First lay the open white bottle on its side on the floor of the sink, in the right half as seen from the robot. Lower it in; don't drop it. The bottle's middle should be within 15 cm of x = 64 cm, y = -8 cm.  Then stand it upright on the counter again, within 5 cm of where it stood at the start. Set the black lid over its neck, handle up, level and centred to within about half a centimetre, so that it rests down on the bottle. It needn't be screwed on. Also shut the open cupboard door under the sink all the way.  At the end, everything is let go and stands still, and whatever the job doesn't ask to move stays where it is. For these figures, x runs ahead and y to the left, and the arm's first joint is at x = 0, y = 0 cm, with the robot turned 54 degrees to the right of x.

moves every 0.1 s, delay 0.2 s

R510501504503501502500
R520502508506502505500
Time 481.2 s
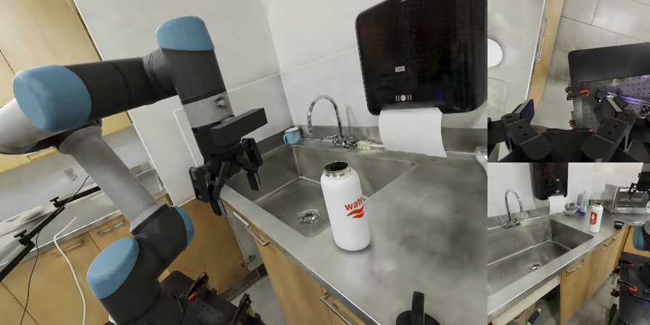C518 R482552349496600503428499431085

R538504516513503510500
R549505521516504513500
R560506526520505516500
R563506528521506517500
R565507529523506518500
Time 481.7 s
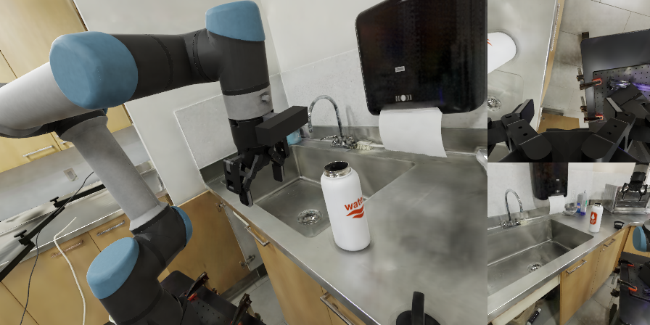C518 R497553354484597519425501434085

R565507529523506518500
R564506528522506517500
R564506528521506517500
R556505524518505515500
R548505521516504513500
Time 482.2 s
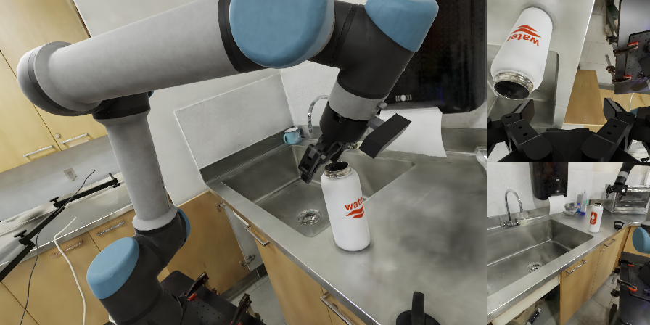C518 R527555367464577553418502442085

R532504515511503509500
R523503511508502506500
R510502506504501503500
R504501503
R499501501
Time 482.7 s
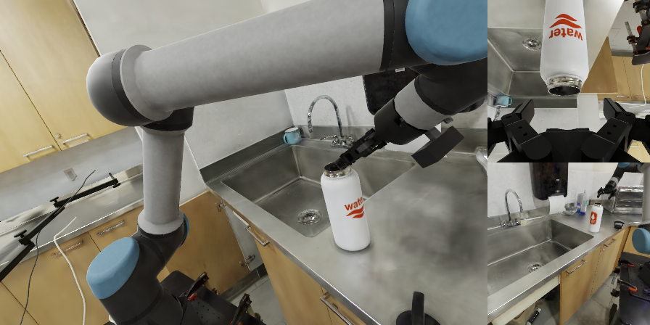C518 R545557374457558569415500447085

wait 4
R495507509
R490512518
R485518527
R482520530
R485517526
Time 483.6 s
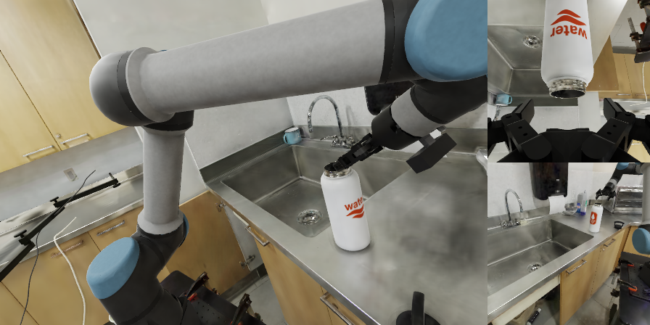C518 R543560378456557570415500447085

R488512519
R495505509
R497501504
R500498500
R500498500
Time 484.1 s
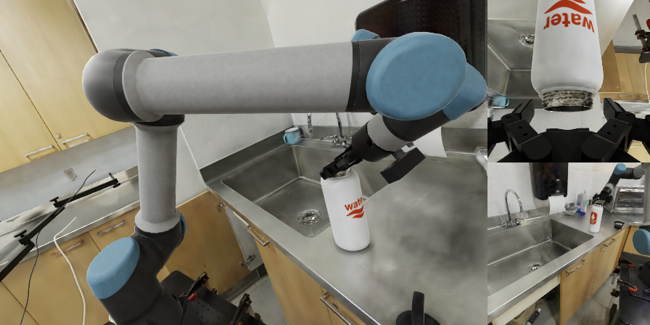C518 R538567387456557570415500447085

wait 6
R500499500
R501499501
R501499501500499500460
R501499500500499500460
R500500500500499500460
R500501500500500500460
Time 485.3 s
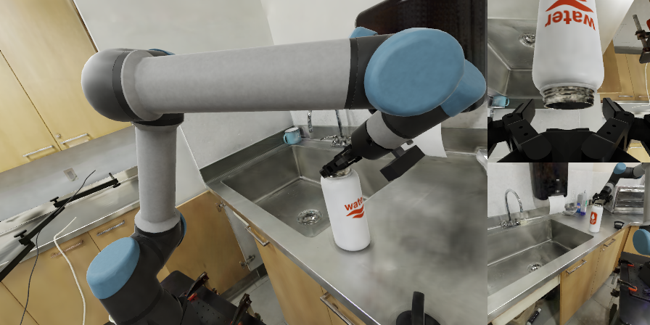C518 R538566387456557569415500447076

R500501500500500500460
R500501500500500500460
R500489500500500501460
R500477500
R497467519
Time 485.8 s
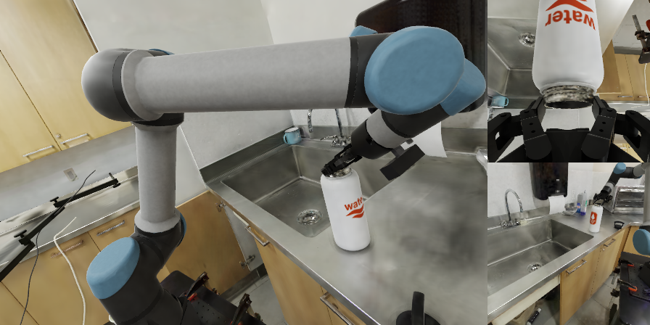C518 R538565387456557569415500447057

R494465539500501499490
R491477562500502499490
R489489571500503499490
R488498577500503500490
R488497577500503500490
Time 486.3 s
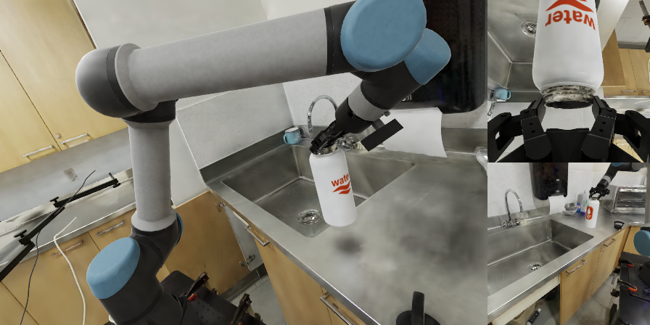C518 R536554402457557570415500448057

R488503576499503500490
R487509575499503499490
R487529564496502498490
R487545553494501497490
R489561534492501496490
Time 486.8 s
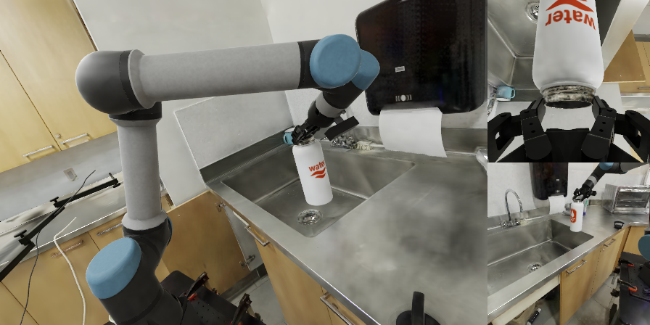C518 R531557437461558571412500452057

R491566522492501495490
R493569513491500495490
R492569513491500496490
R492569513491500496490
R492569513492500496490
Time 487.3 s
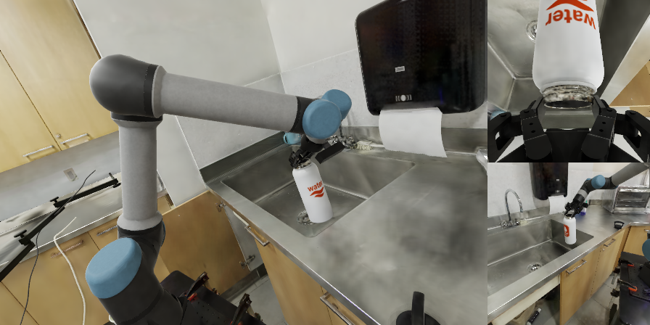C518 R527588451467571562412500453057

R492569513491500496490
R492569513491500496490
R487562522486500493490
R482555531482500490490
R475544543476500487490
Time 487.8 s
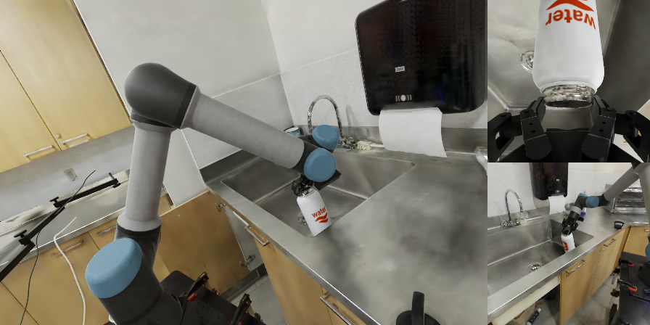C518 R524616457472581552412500453057

R472539548474500486490
R472538550472500485490
R474541547472500485490
R477547543471500484490
R479550540471500484490
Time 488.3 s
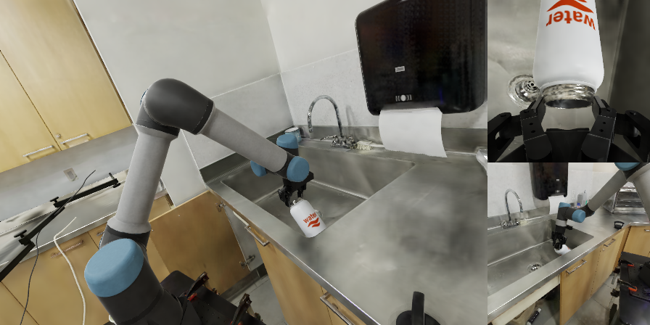C518 R513636477491598516412500453057

R482554534471500484490
R484556529472501485490
R488551520475500487490
R491546515479500489490
R494534508484500492490
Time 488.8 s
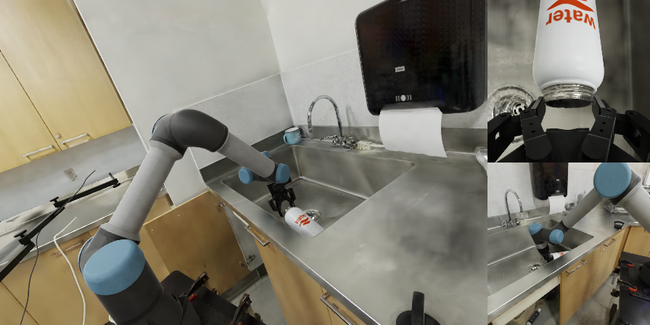C518 R504660493515594471412500453057

R495528506488500493490
R497519503492500495490
R498515503494500496490
R499508501496500498490
R499504500
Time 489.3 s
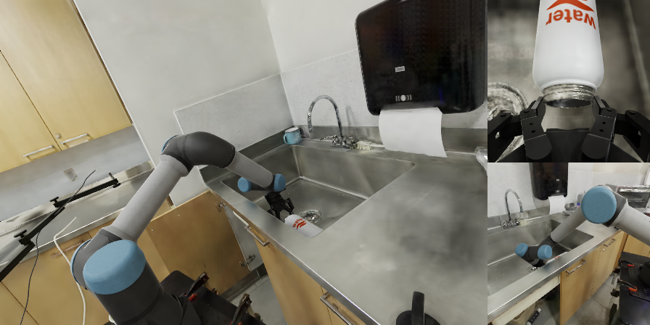C518 R502673497526583451412500453057

hold
hold
R500501500500500500528
R500501500500500500528
R500500500500500500528
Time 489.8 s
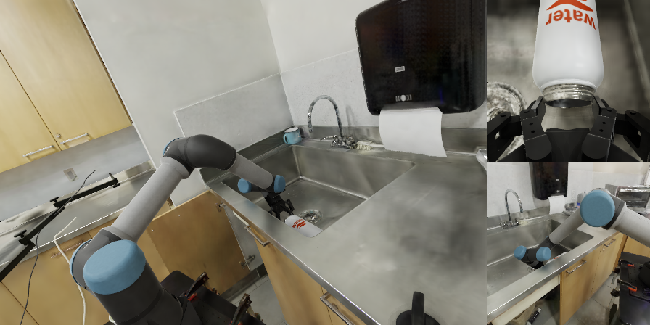C518 R502675497527582449412500453057

R500500500500500500521
R500500500500500500510
hold
hold
hold
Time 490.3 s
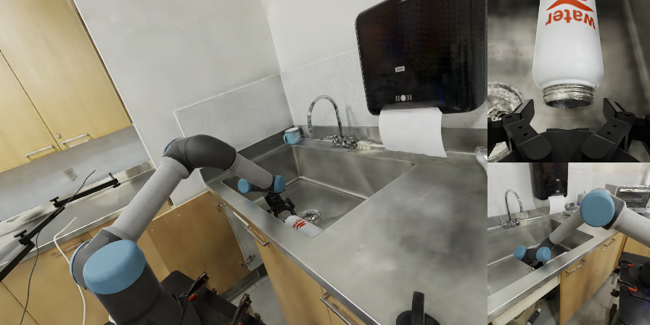C518 R502675497527582449412500453085

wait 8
R501501499
R502501498
R502501498500500500460
R501500498500500500460
R501500498500500500460
R501500498500500500460
R501500499500500500460
R500500499500501500460
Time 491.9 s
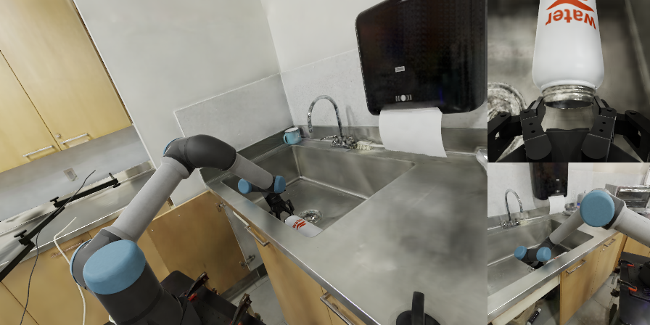C518 R502675497527582449412500452057

R501488497506501503460
R503476495511500506490
R507455489520500511490
R510443485525500514490
R515436476530500516490
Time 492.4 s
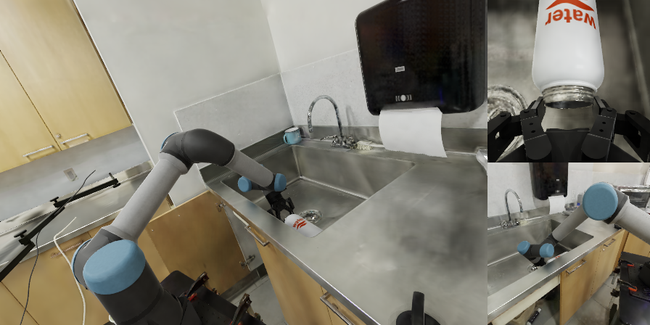C518 R502670495523587457412500453057

R518437472531500516490
R522442464531500516490
R524445461531500516490
R527452455531500516490
R529456452531500516490
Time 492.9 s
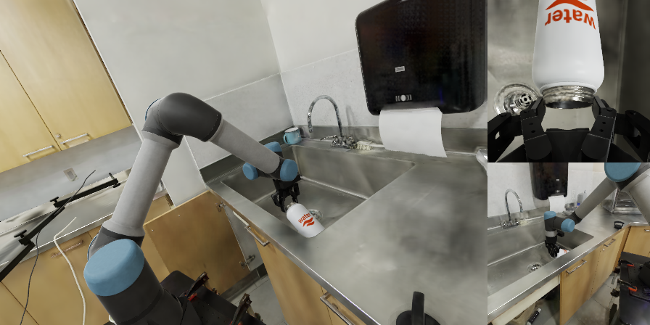C518 R509644482498600502412499453057

R530459449530500515490
R530460449529500515490
R523445461523501511490
R517431472517501508490
R511419483511500505490
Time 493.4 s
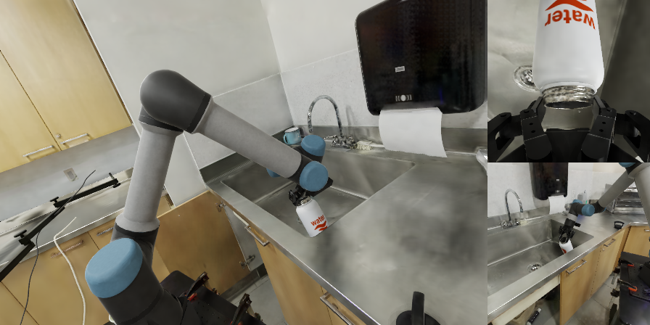C518 R521625459474585547412499452057

R510419485510500505490
R509417487510500504490
R509417487510500504490
R510418487510500504490
R510418486510500504490
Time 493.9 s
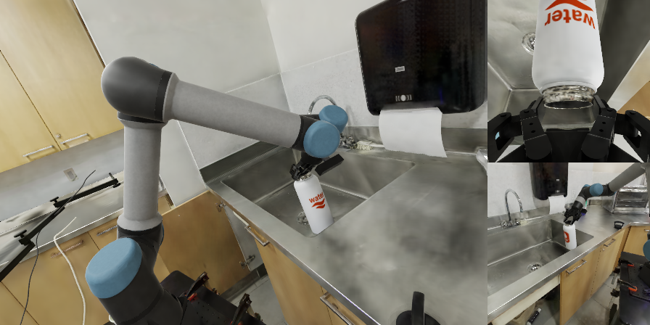C518 R526587450465570563412499453057

R511424475509500504490
R511429463508499503490
R513452444506499502490
R513470432504498500490
R513488423502498500490
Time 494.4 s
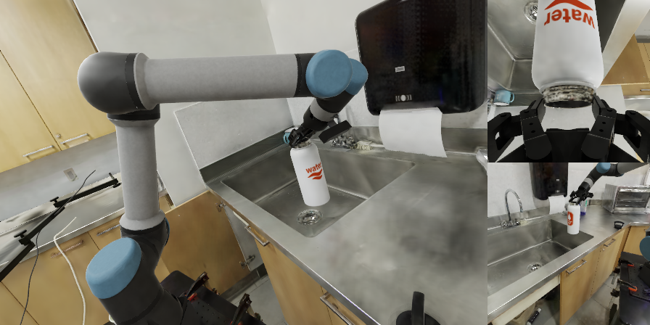C518 R531555436460558571413499452057

R513494422500497500490
R513498422
R512499422500497499490
R510509435
R508520448
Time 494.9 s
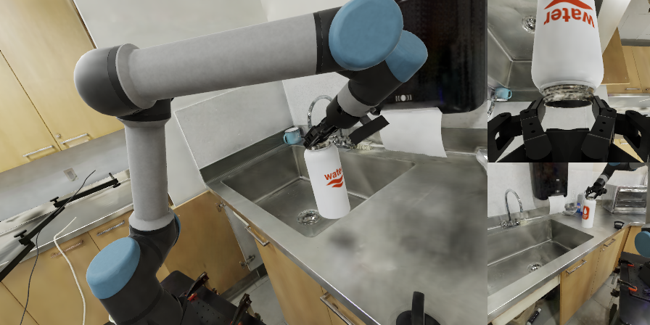C518 R535553404457557570414499449057

R505525473
R503523487
R501514499
R500506500
hold
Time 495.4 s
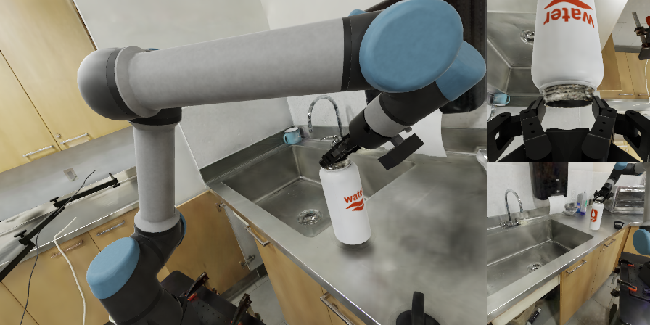C518 R538561387457557570415500447057

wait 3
R500504501500500501490
R499509502
R499511501
R500510501
R500505501
R500502501
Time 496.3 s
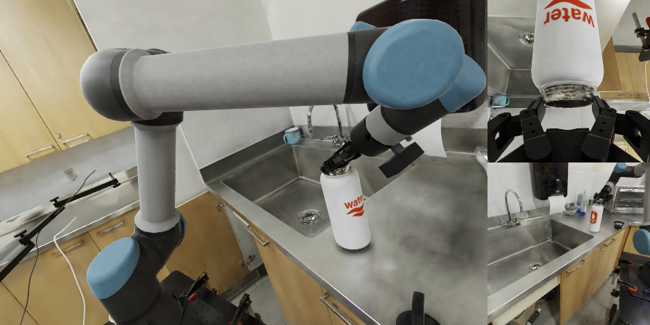C518 R538564387456557570415499447057

hold
hold
R500500501500500501528
R500499501500500501528
R500500500500500501528
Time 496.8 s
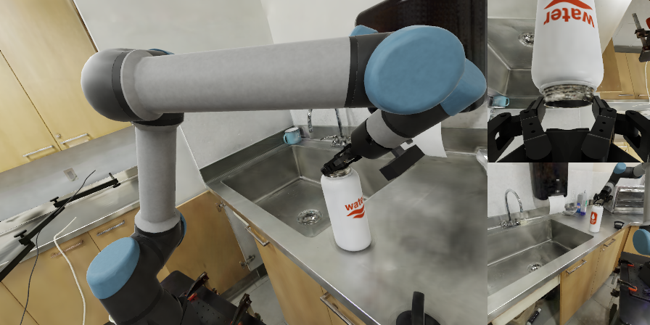C518 R538565387456557570415499447057

R500500500500500500521
R500500500500500500510
hold
hold
R504489495
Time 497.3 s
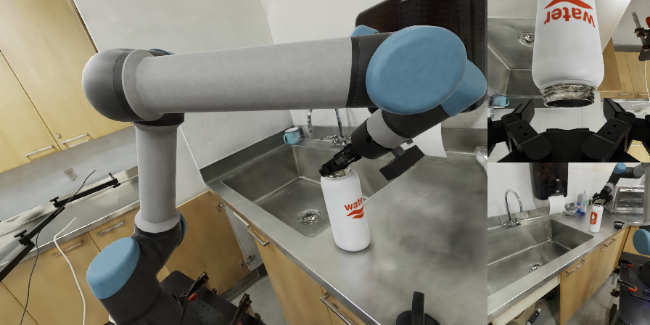C518 R538565387456557570415499448085

R507479490
R509480469493508500500
R509490453485515500500
R505510437476526501500
R502525434471530501500
R499534432468534501495
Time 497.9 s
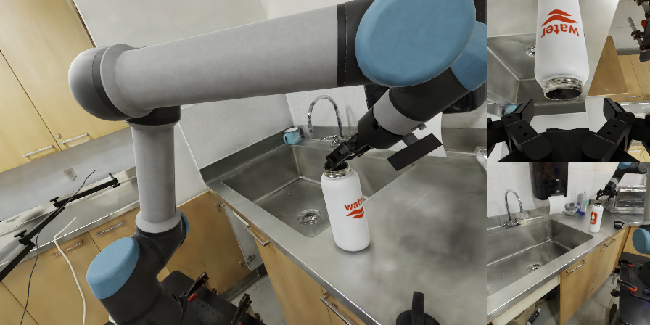C518 R541560376464565567409493459085

R499533433468534500495
R498532434468534500494
R498532434469534500500
R498533433469534501500
R497535432469534501500
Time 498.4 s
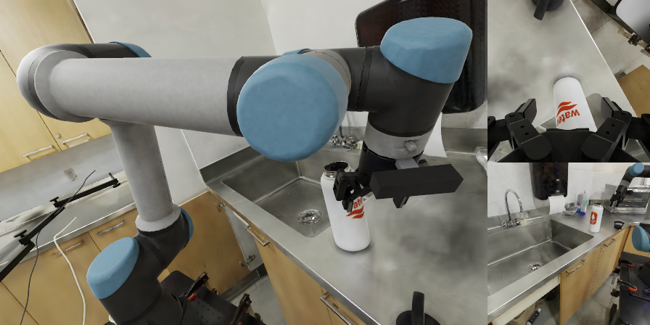C518 R541576342494594534404486522078

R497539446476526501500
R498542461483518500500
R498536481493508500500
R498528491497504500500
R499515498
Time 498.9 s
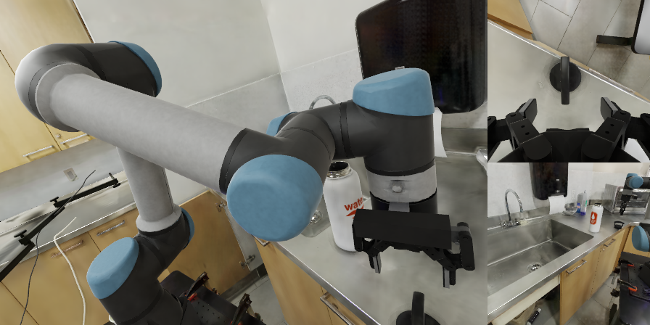C518 R540592321500600502418499558078

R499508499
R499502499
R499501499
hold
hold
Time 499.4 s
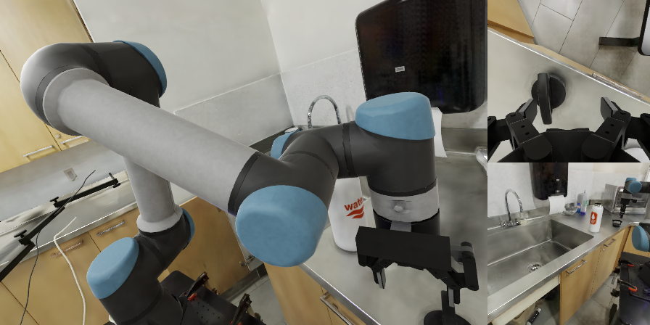C518 R540597320500600500419500559078

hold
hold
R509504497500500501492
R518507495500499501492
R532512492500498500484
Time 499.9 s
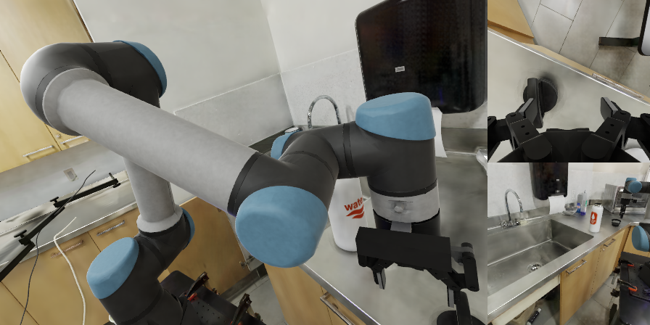C518 R540597320500600500420500559078

R540514491500497500491
R533523493500498500484
R521530496500498500492
R507528499500499500489
R504522501
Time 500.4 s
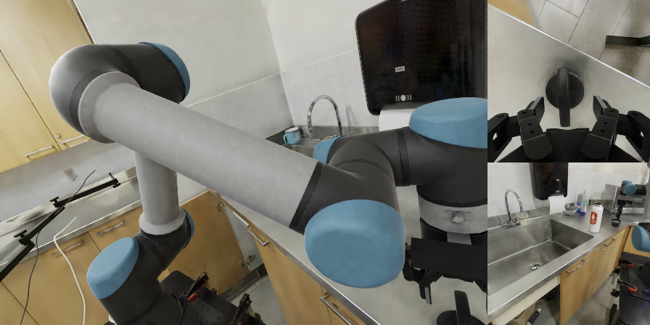C518 R553604316499600500418499557057

R501510502
R501505502
hold
hold
R501499502500500500460
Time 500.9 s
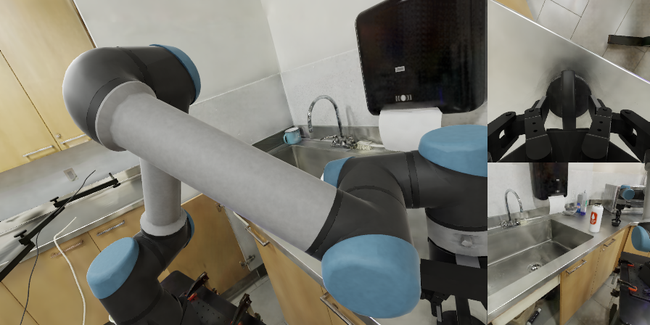C518 R555611316499600500418499557050

R500499501500500500460
R500499501500500500460
R500500500500500500466
R500499500500500500481
R500499500500500500485
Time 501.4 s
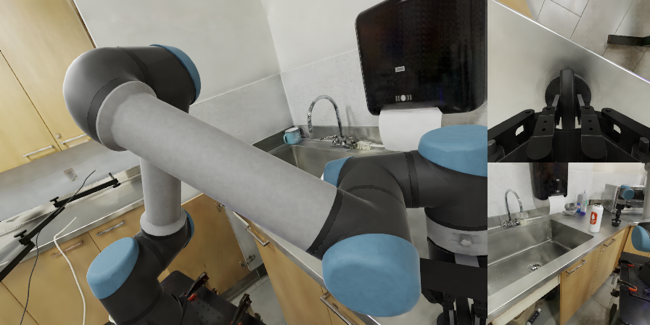C518 R555611316499600501418499557017

R500499500500500500485
R501488500500500499485
R500477500
R499458507500495500490
R497446513500491500490
R495438526499483500490
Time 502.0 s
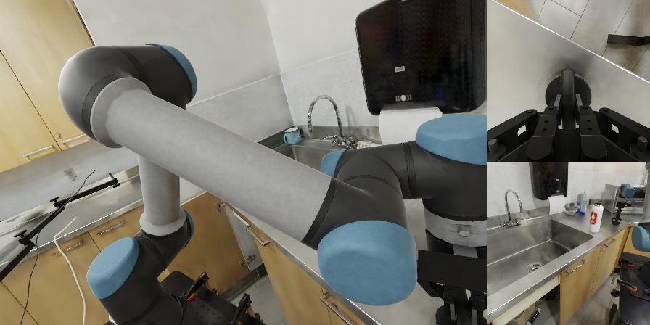C518 R554606317500600501417499556015

R492439535499479499490
R491440543500474500490
R490440543500474500490
R491440543500473500490
R490440543500473499490
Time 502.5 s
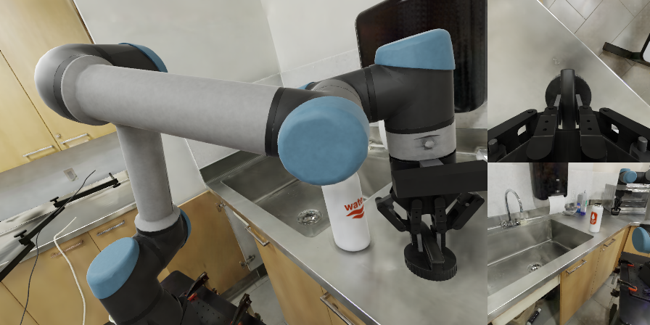C518 R551577332499600500403499525015

R490441545500473499490
R489442546500474499490
R488450553500478500490
R487457558500482500490
R486473565500488500490
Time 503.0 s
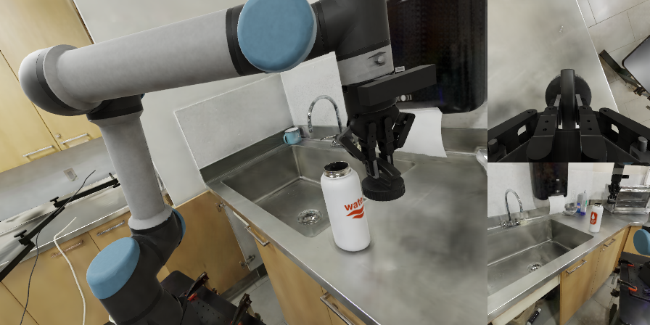C518 R546551353499600500401500484015

R485483566500493499490
R486496560
R487501551
R492510531
R495514516
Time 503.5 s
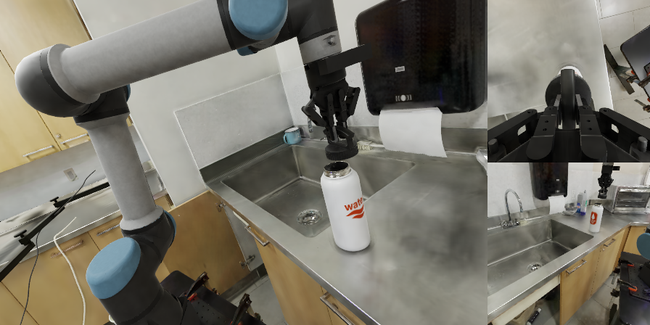C518 R541544379500600500404500473015

R498511504
R499505502
hold
hold
R499509499
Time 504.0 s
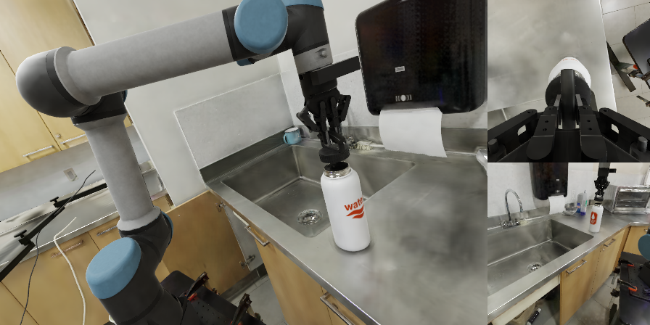C518 R539548385500600500404500473015

R498518497
R499519497
R500515498
R500507499
R500504499
hold
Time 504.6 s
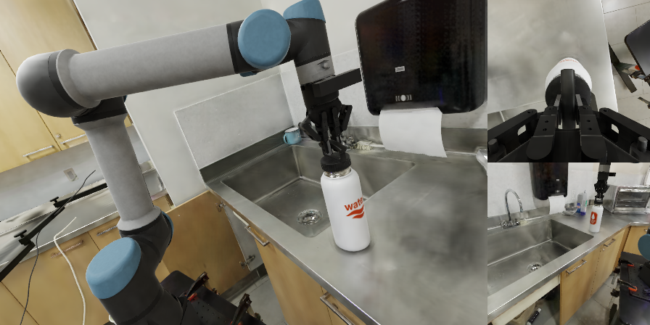C518 R539554385500600500404500473015

hold
R500500499500500500514
R500500499500500500505
R500500499500500500505
hold
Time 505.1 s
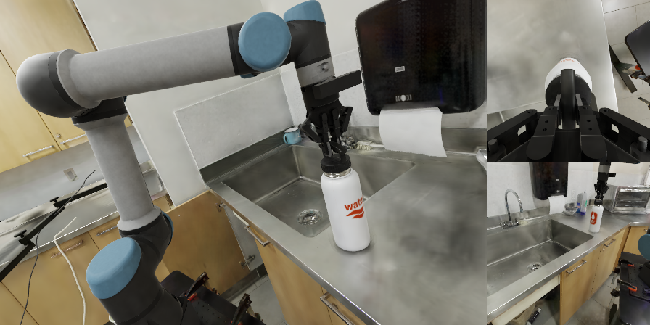C518 R539554385500600500404500473019

hold
hold
hold
R500500500500509500500
R500501500500518500500
R500501500500535500500
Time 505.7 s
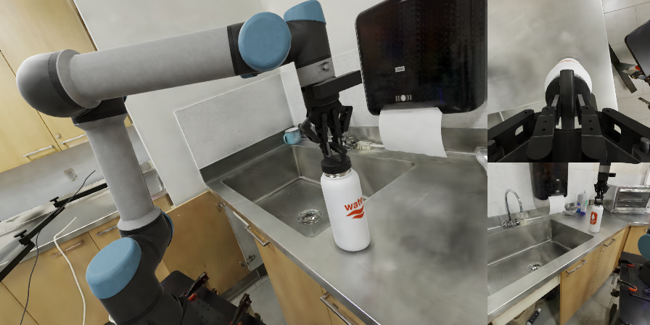C518 R539554384500600500403500474020

R501501500500545500500
R501501500500556500500
R501502500500559500500
R501501500500561500500
R501501500500560500500
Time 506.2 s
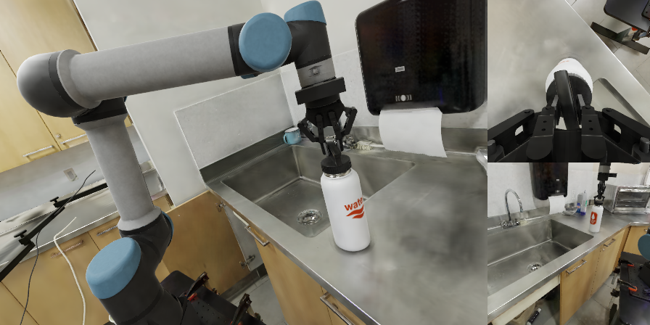C518 R539555384500600500411500546020

R501501500500552500500
R501501500500544500500
R501501500500530501500
R500501500500521501500
R500500500500509500524
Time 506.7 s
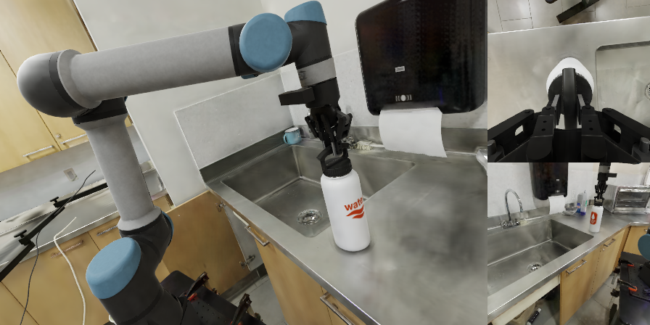C518 R539555384500600500466500594020

R501500500500504500524
R501499500500500500523
R500500500500500500512
hold
hold
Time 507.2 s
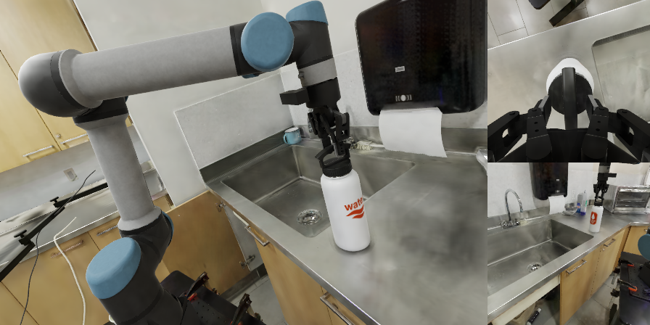C518 R539555384500600500478500598044

hold
hold
R500487500
R501474500
R486465512500496499500
R470465524500491498500
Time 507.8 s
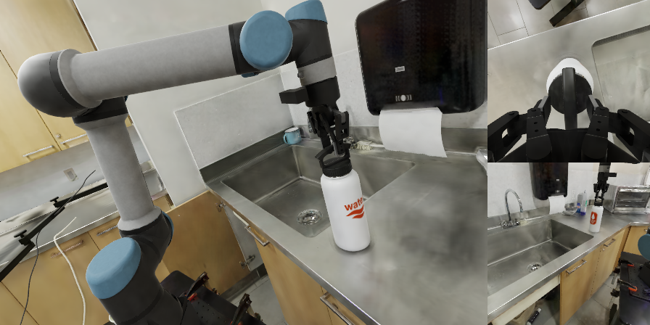C518 R539553384500600500478500598045

R450479540501485497500
R443493547502482497500
R437507552504478497500
R438510552505477496500
R438516551507475496491
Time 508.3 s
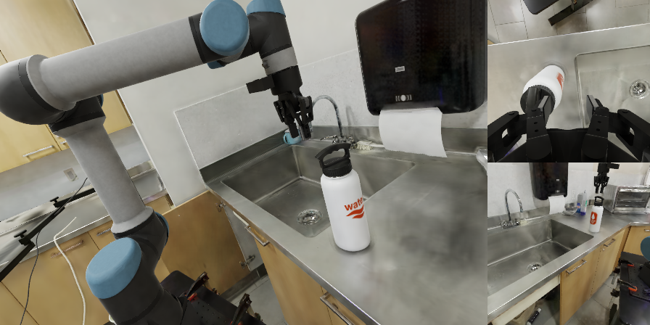C518 R522543398503600502460499592045

R439519551507474496491
R440522550508472496485
R440524550509471496494
R440525549510470496488
R439526549509470496494
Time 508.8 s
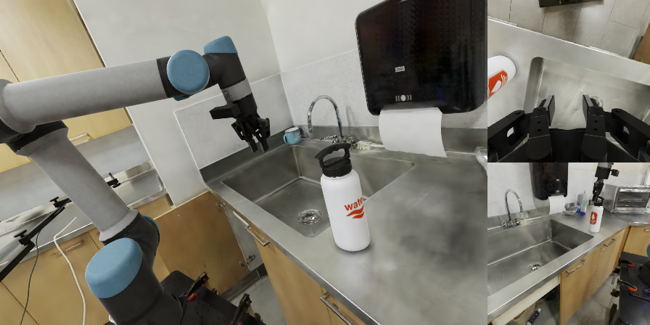C518 R494551422506599515427494568033

R439525549509471496489
R438526548509471497495
R438526547509472497490
R437527545509473497495
R436527544508475498491
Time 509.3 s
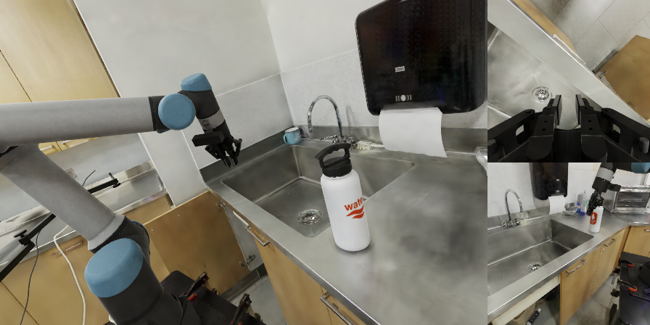C518 R467563444500595531404492527019

R435528543508476498500
R434529541507477499493
R434529540507478499500
R433529538506480500494
R433530537506481500500
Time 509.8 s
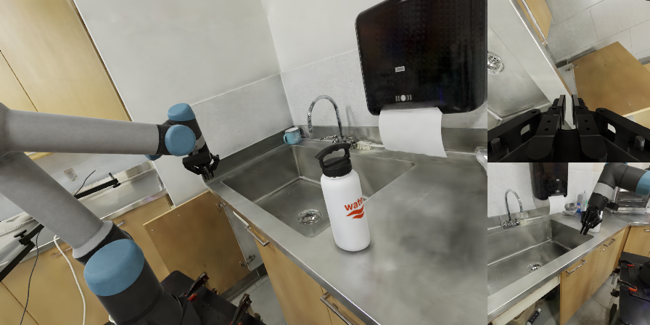C518 R438575464490590542401494487008

R431531535506483500495
R431531535506483500500
R430531533505485501500
R430532531504485502500
R430531529504487502500
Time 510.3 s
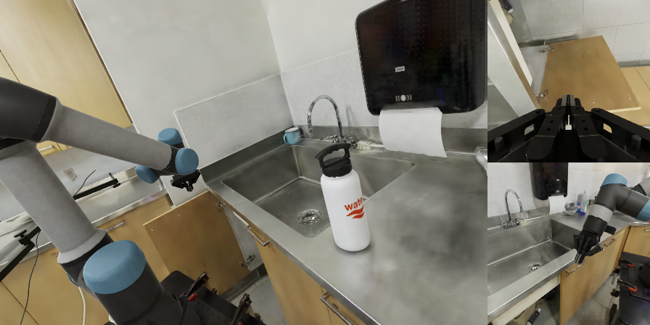C518 R408588482477586546409498460002

R430531529504487502500
R430531529503488502498
R429532528503489502498
R429532527503489502498
R429532527503489502498
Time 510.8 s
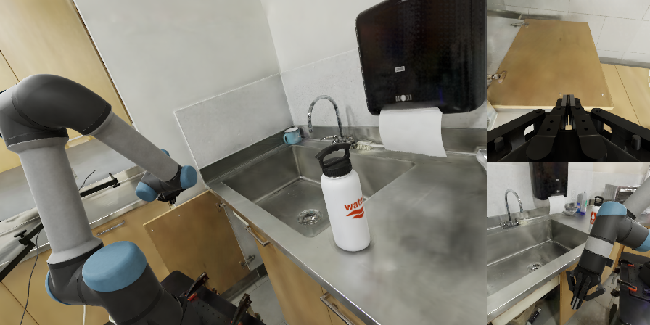C518 R376602496466582545419498442002

R429531527503489502498
R429531527503489503498
R437528523503490503498
R444526520503491502498
R460518513502494501498
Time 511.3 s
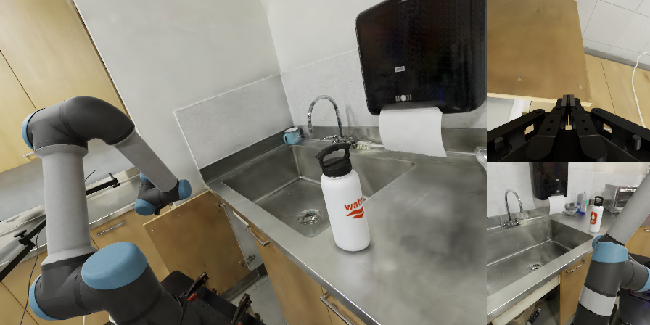C518 R344616508455578543430499429002

R471513510501496501498
R486506504
R493504501
R498502499
R498501499
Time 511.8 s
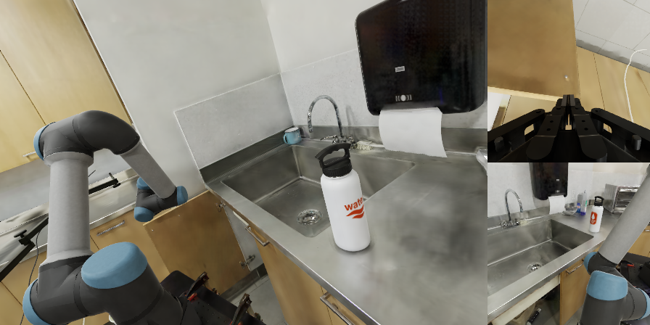C518 R330622514450577541436499424002

R498501499
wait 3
R494502510
R489503520
R478504538
R472505549
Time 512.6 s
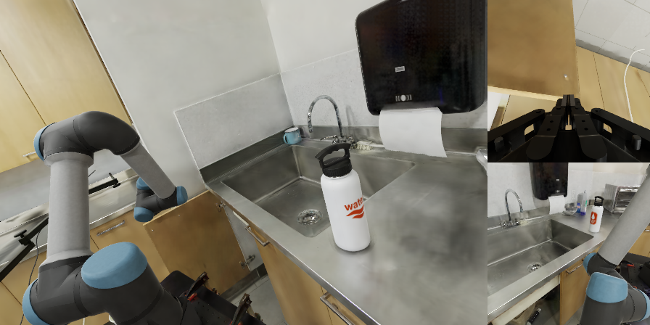C518 R329623516450576541436499423002

R466509560499500498498
R465512562498501497498
R471527550492503490498
R479541537486504485498
R490550519484504482498
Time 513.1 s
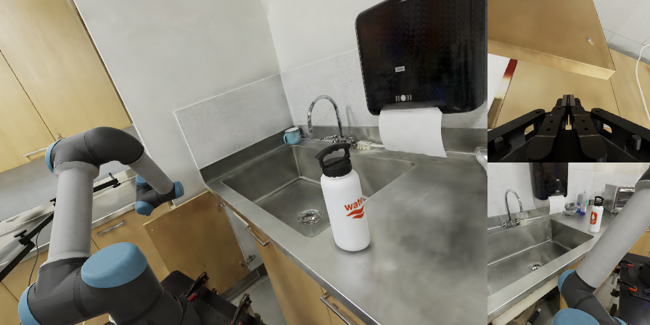C518 R315627540453579540435500424002

R495549510486503485498
R500538501491501490498
R501528499494500494498
R501513498498500497498
R500506499
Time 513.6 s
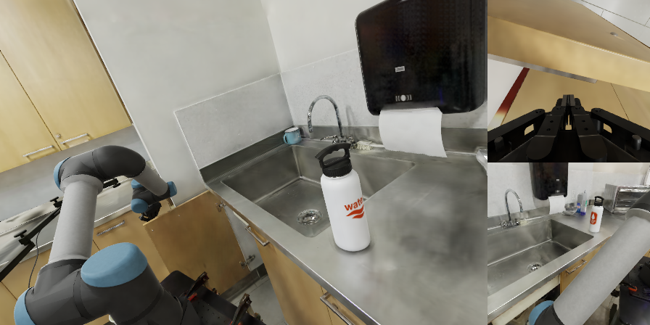C518 R311646547473593524432499427002

R508500490500497499498
R516500481499493499498
R531499466498487498498
R540498458498483498498
R552498453498478496498
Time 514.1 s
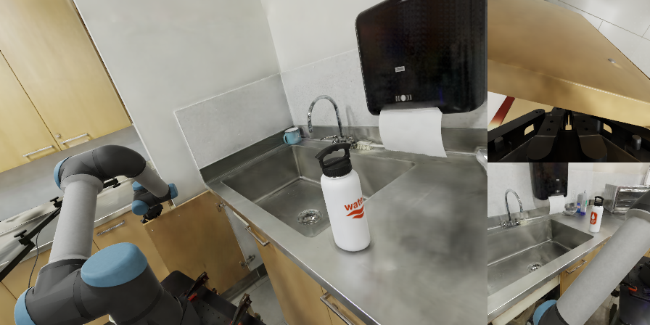C518 R315649542475594521436500423002

R556498455498476494498
R560498457496477490498
R560498457495479487498
R562498458495481484498
R563498459496482482498
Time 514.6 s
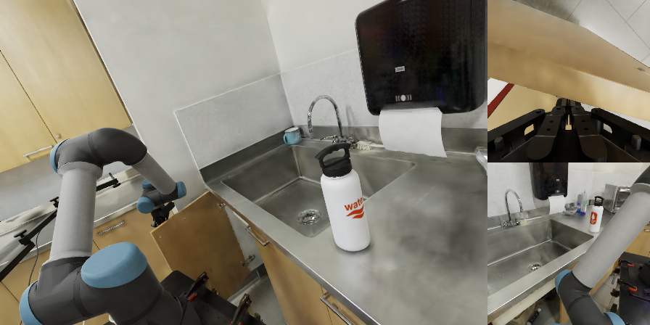C518 R338650520479598507466500406002

R566497463497483481498
R568497466498482480498
R569496470500482480498
R570495471500482481498
R571494475501483481498
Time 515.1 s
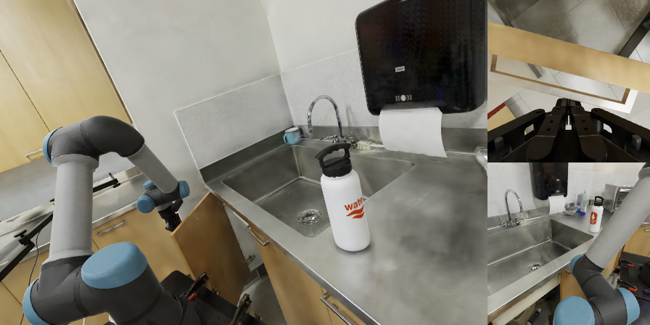C518 R367650502508600499495499400002

R572494478502483481498
R571494484504483482498
R571494488504484483498
R567495494504486485498
R562497496504487485498
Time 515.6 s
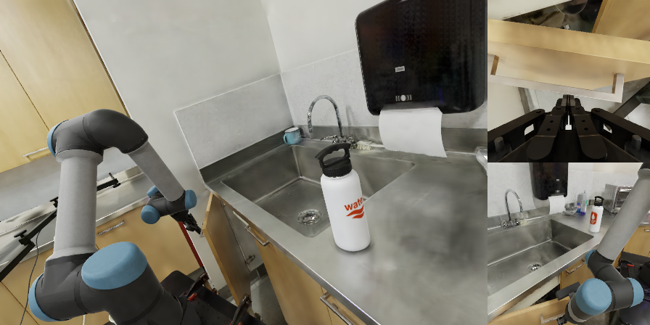C518 R398648492536593508523500403002

R555499500504488488498
R550499502504489489498
R544500504503491494498
R539500504501492497498
R532501504500494499498
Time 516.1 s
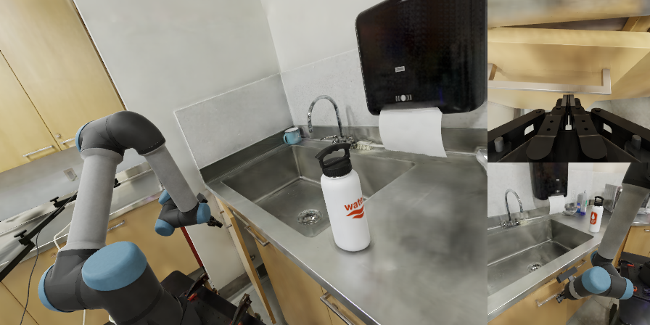C518 R424647491551583523542500409002

R526501504499496499498
R520501504
R518500504
R511500502
R505500500
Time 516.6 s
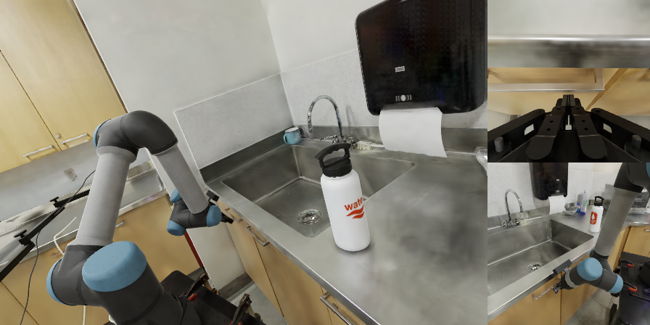C518 R437647494550582527549499413002

hold
hold
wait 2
R493493496500500500525
R485486491500500500525
R474477486500500500540
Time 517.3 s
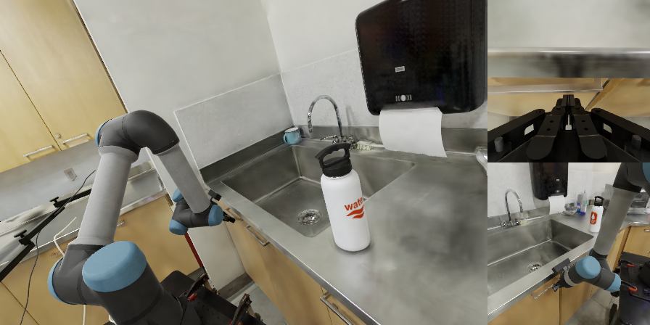C518 R438647493550582527548499413002

R468472483501500500540
R472475486501500500540
R480481490500500500540
R491491496500500500536
R495495498500500500525
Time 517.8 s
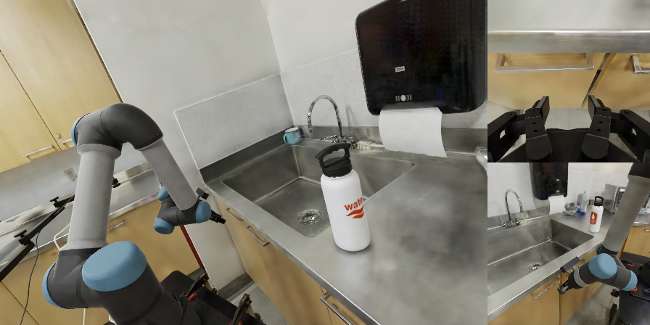C518 R426637487550582527548499412060

R499498500500500500513
hold
hold
hold
hold
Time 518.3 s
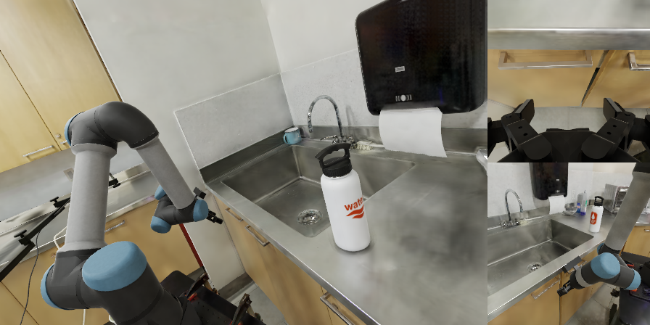C518 R425636486550582527548499412085

hold
hold
hold
hold
hold
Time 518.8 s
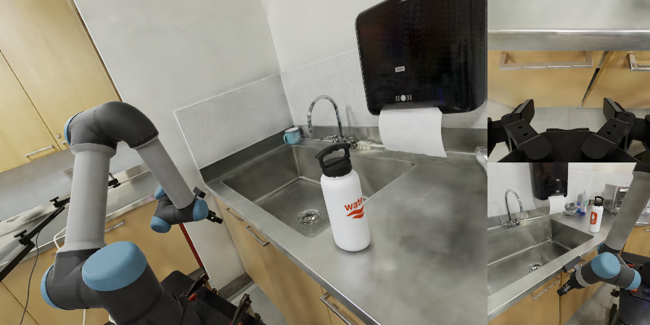C518 R425636487550582527548499412085

hold
hold
hold
hold
hold
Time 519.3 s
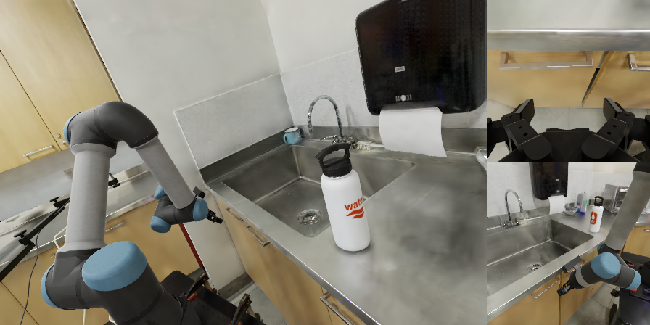C518 R425636487550582527548499412085

hold
hold
hold
hold
hold
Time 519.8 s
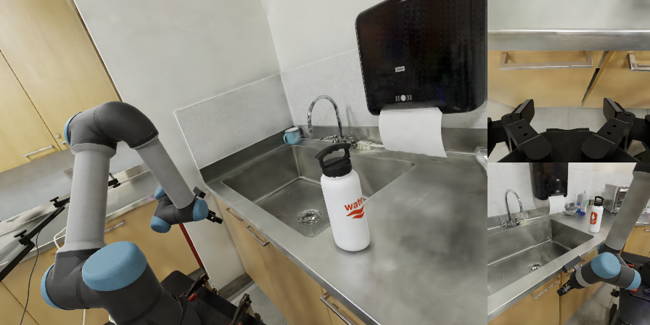C518 R425635487550582527548499412085

done
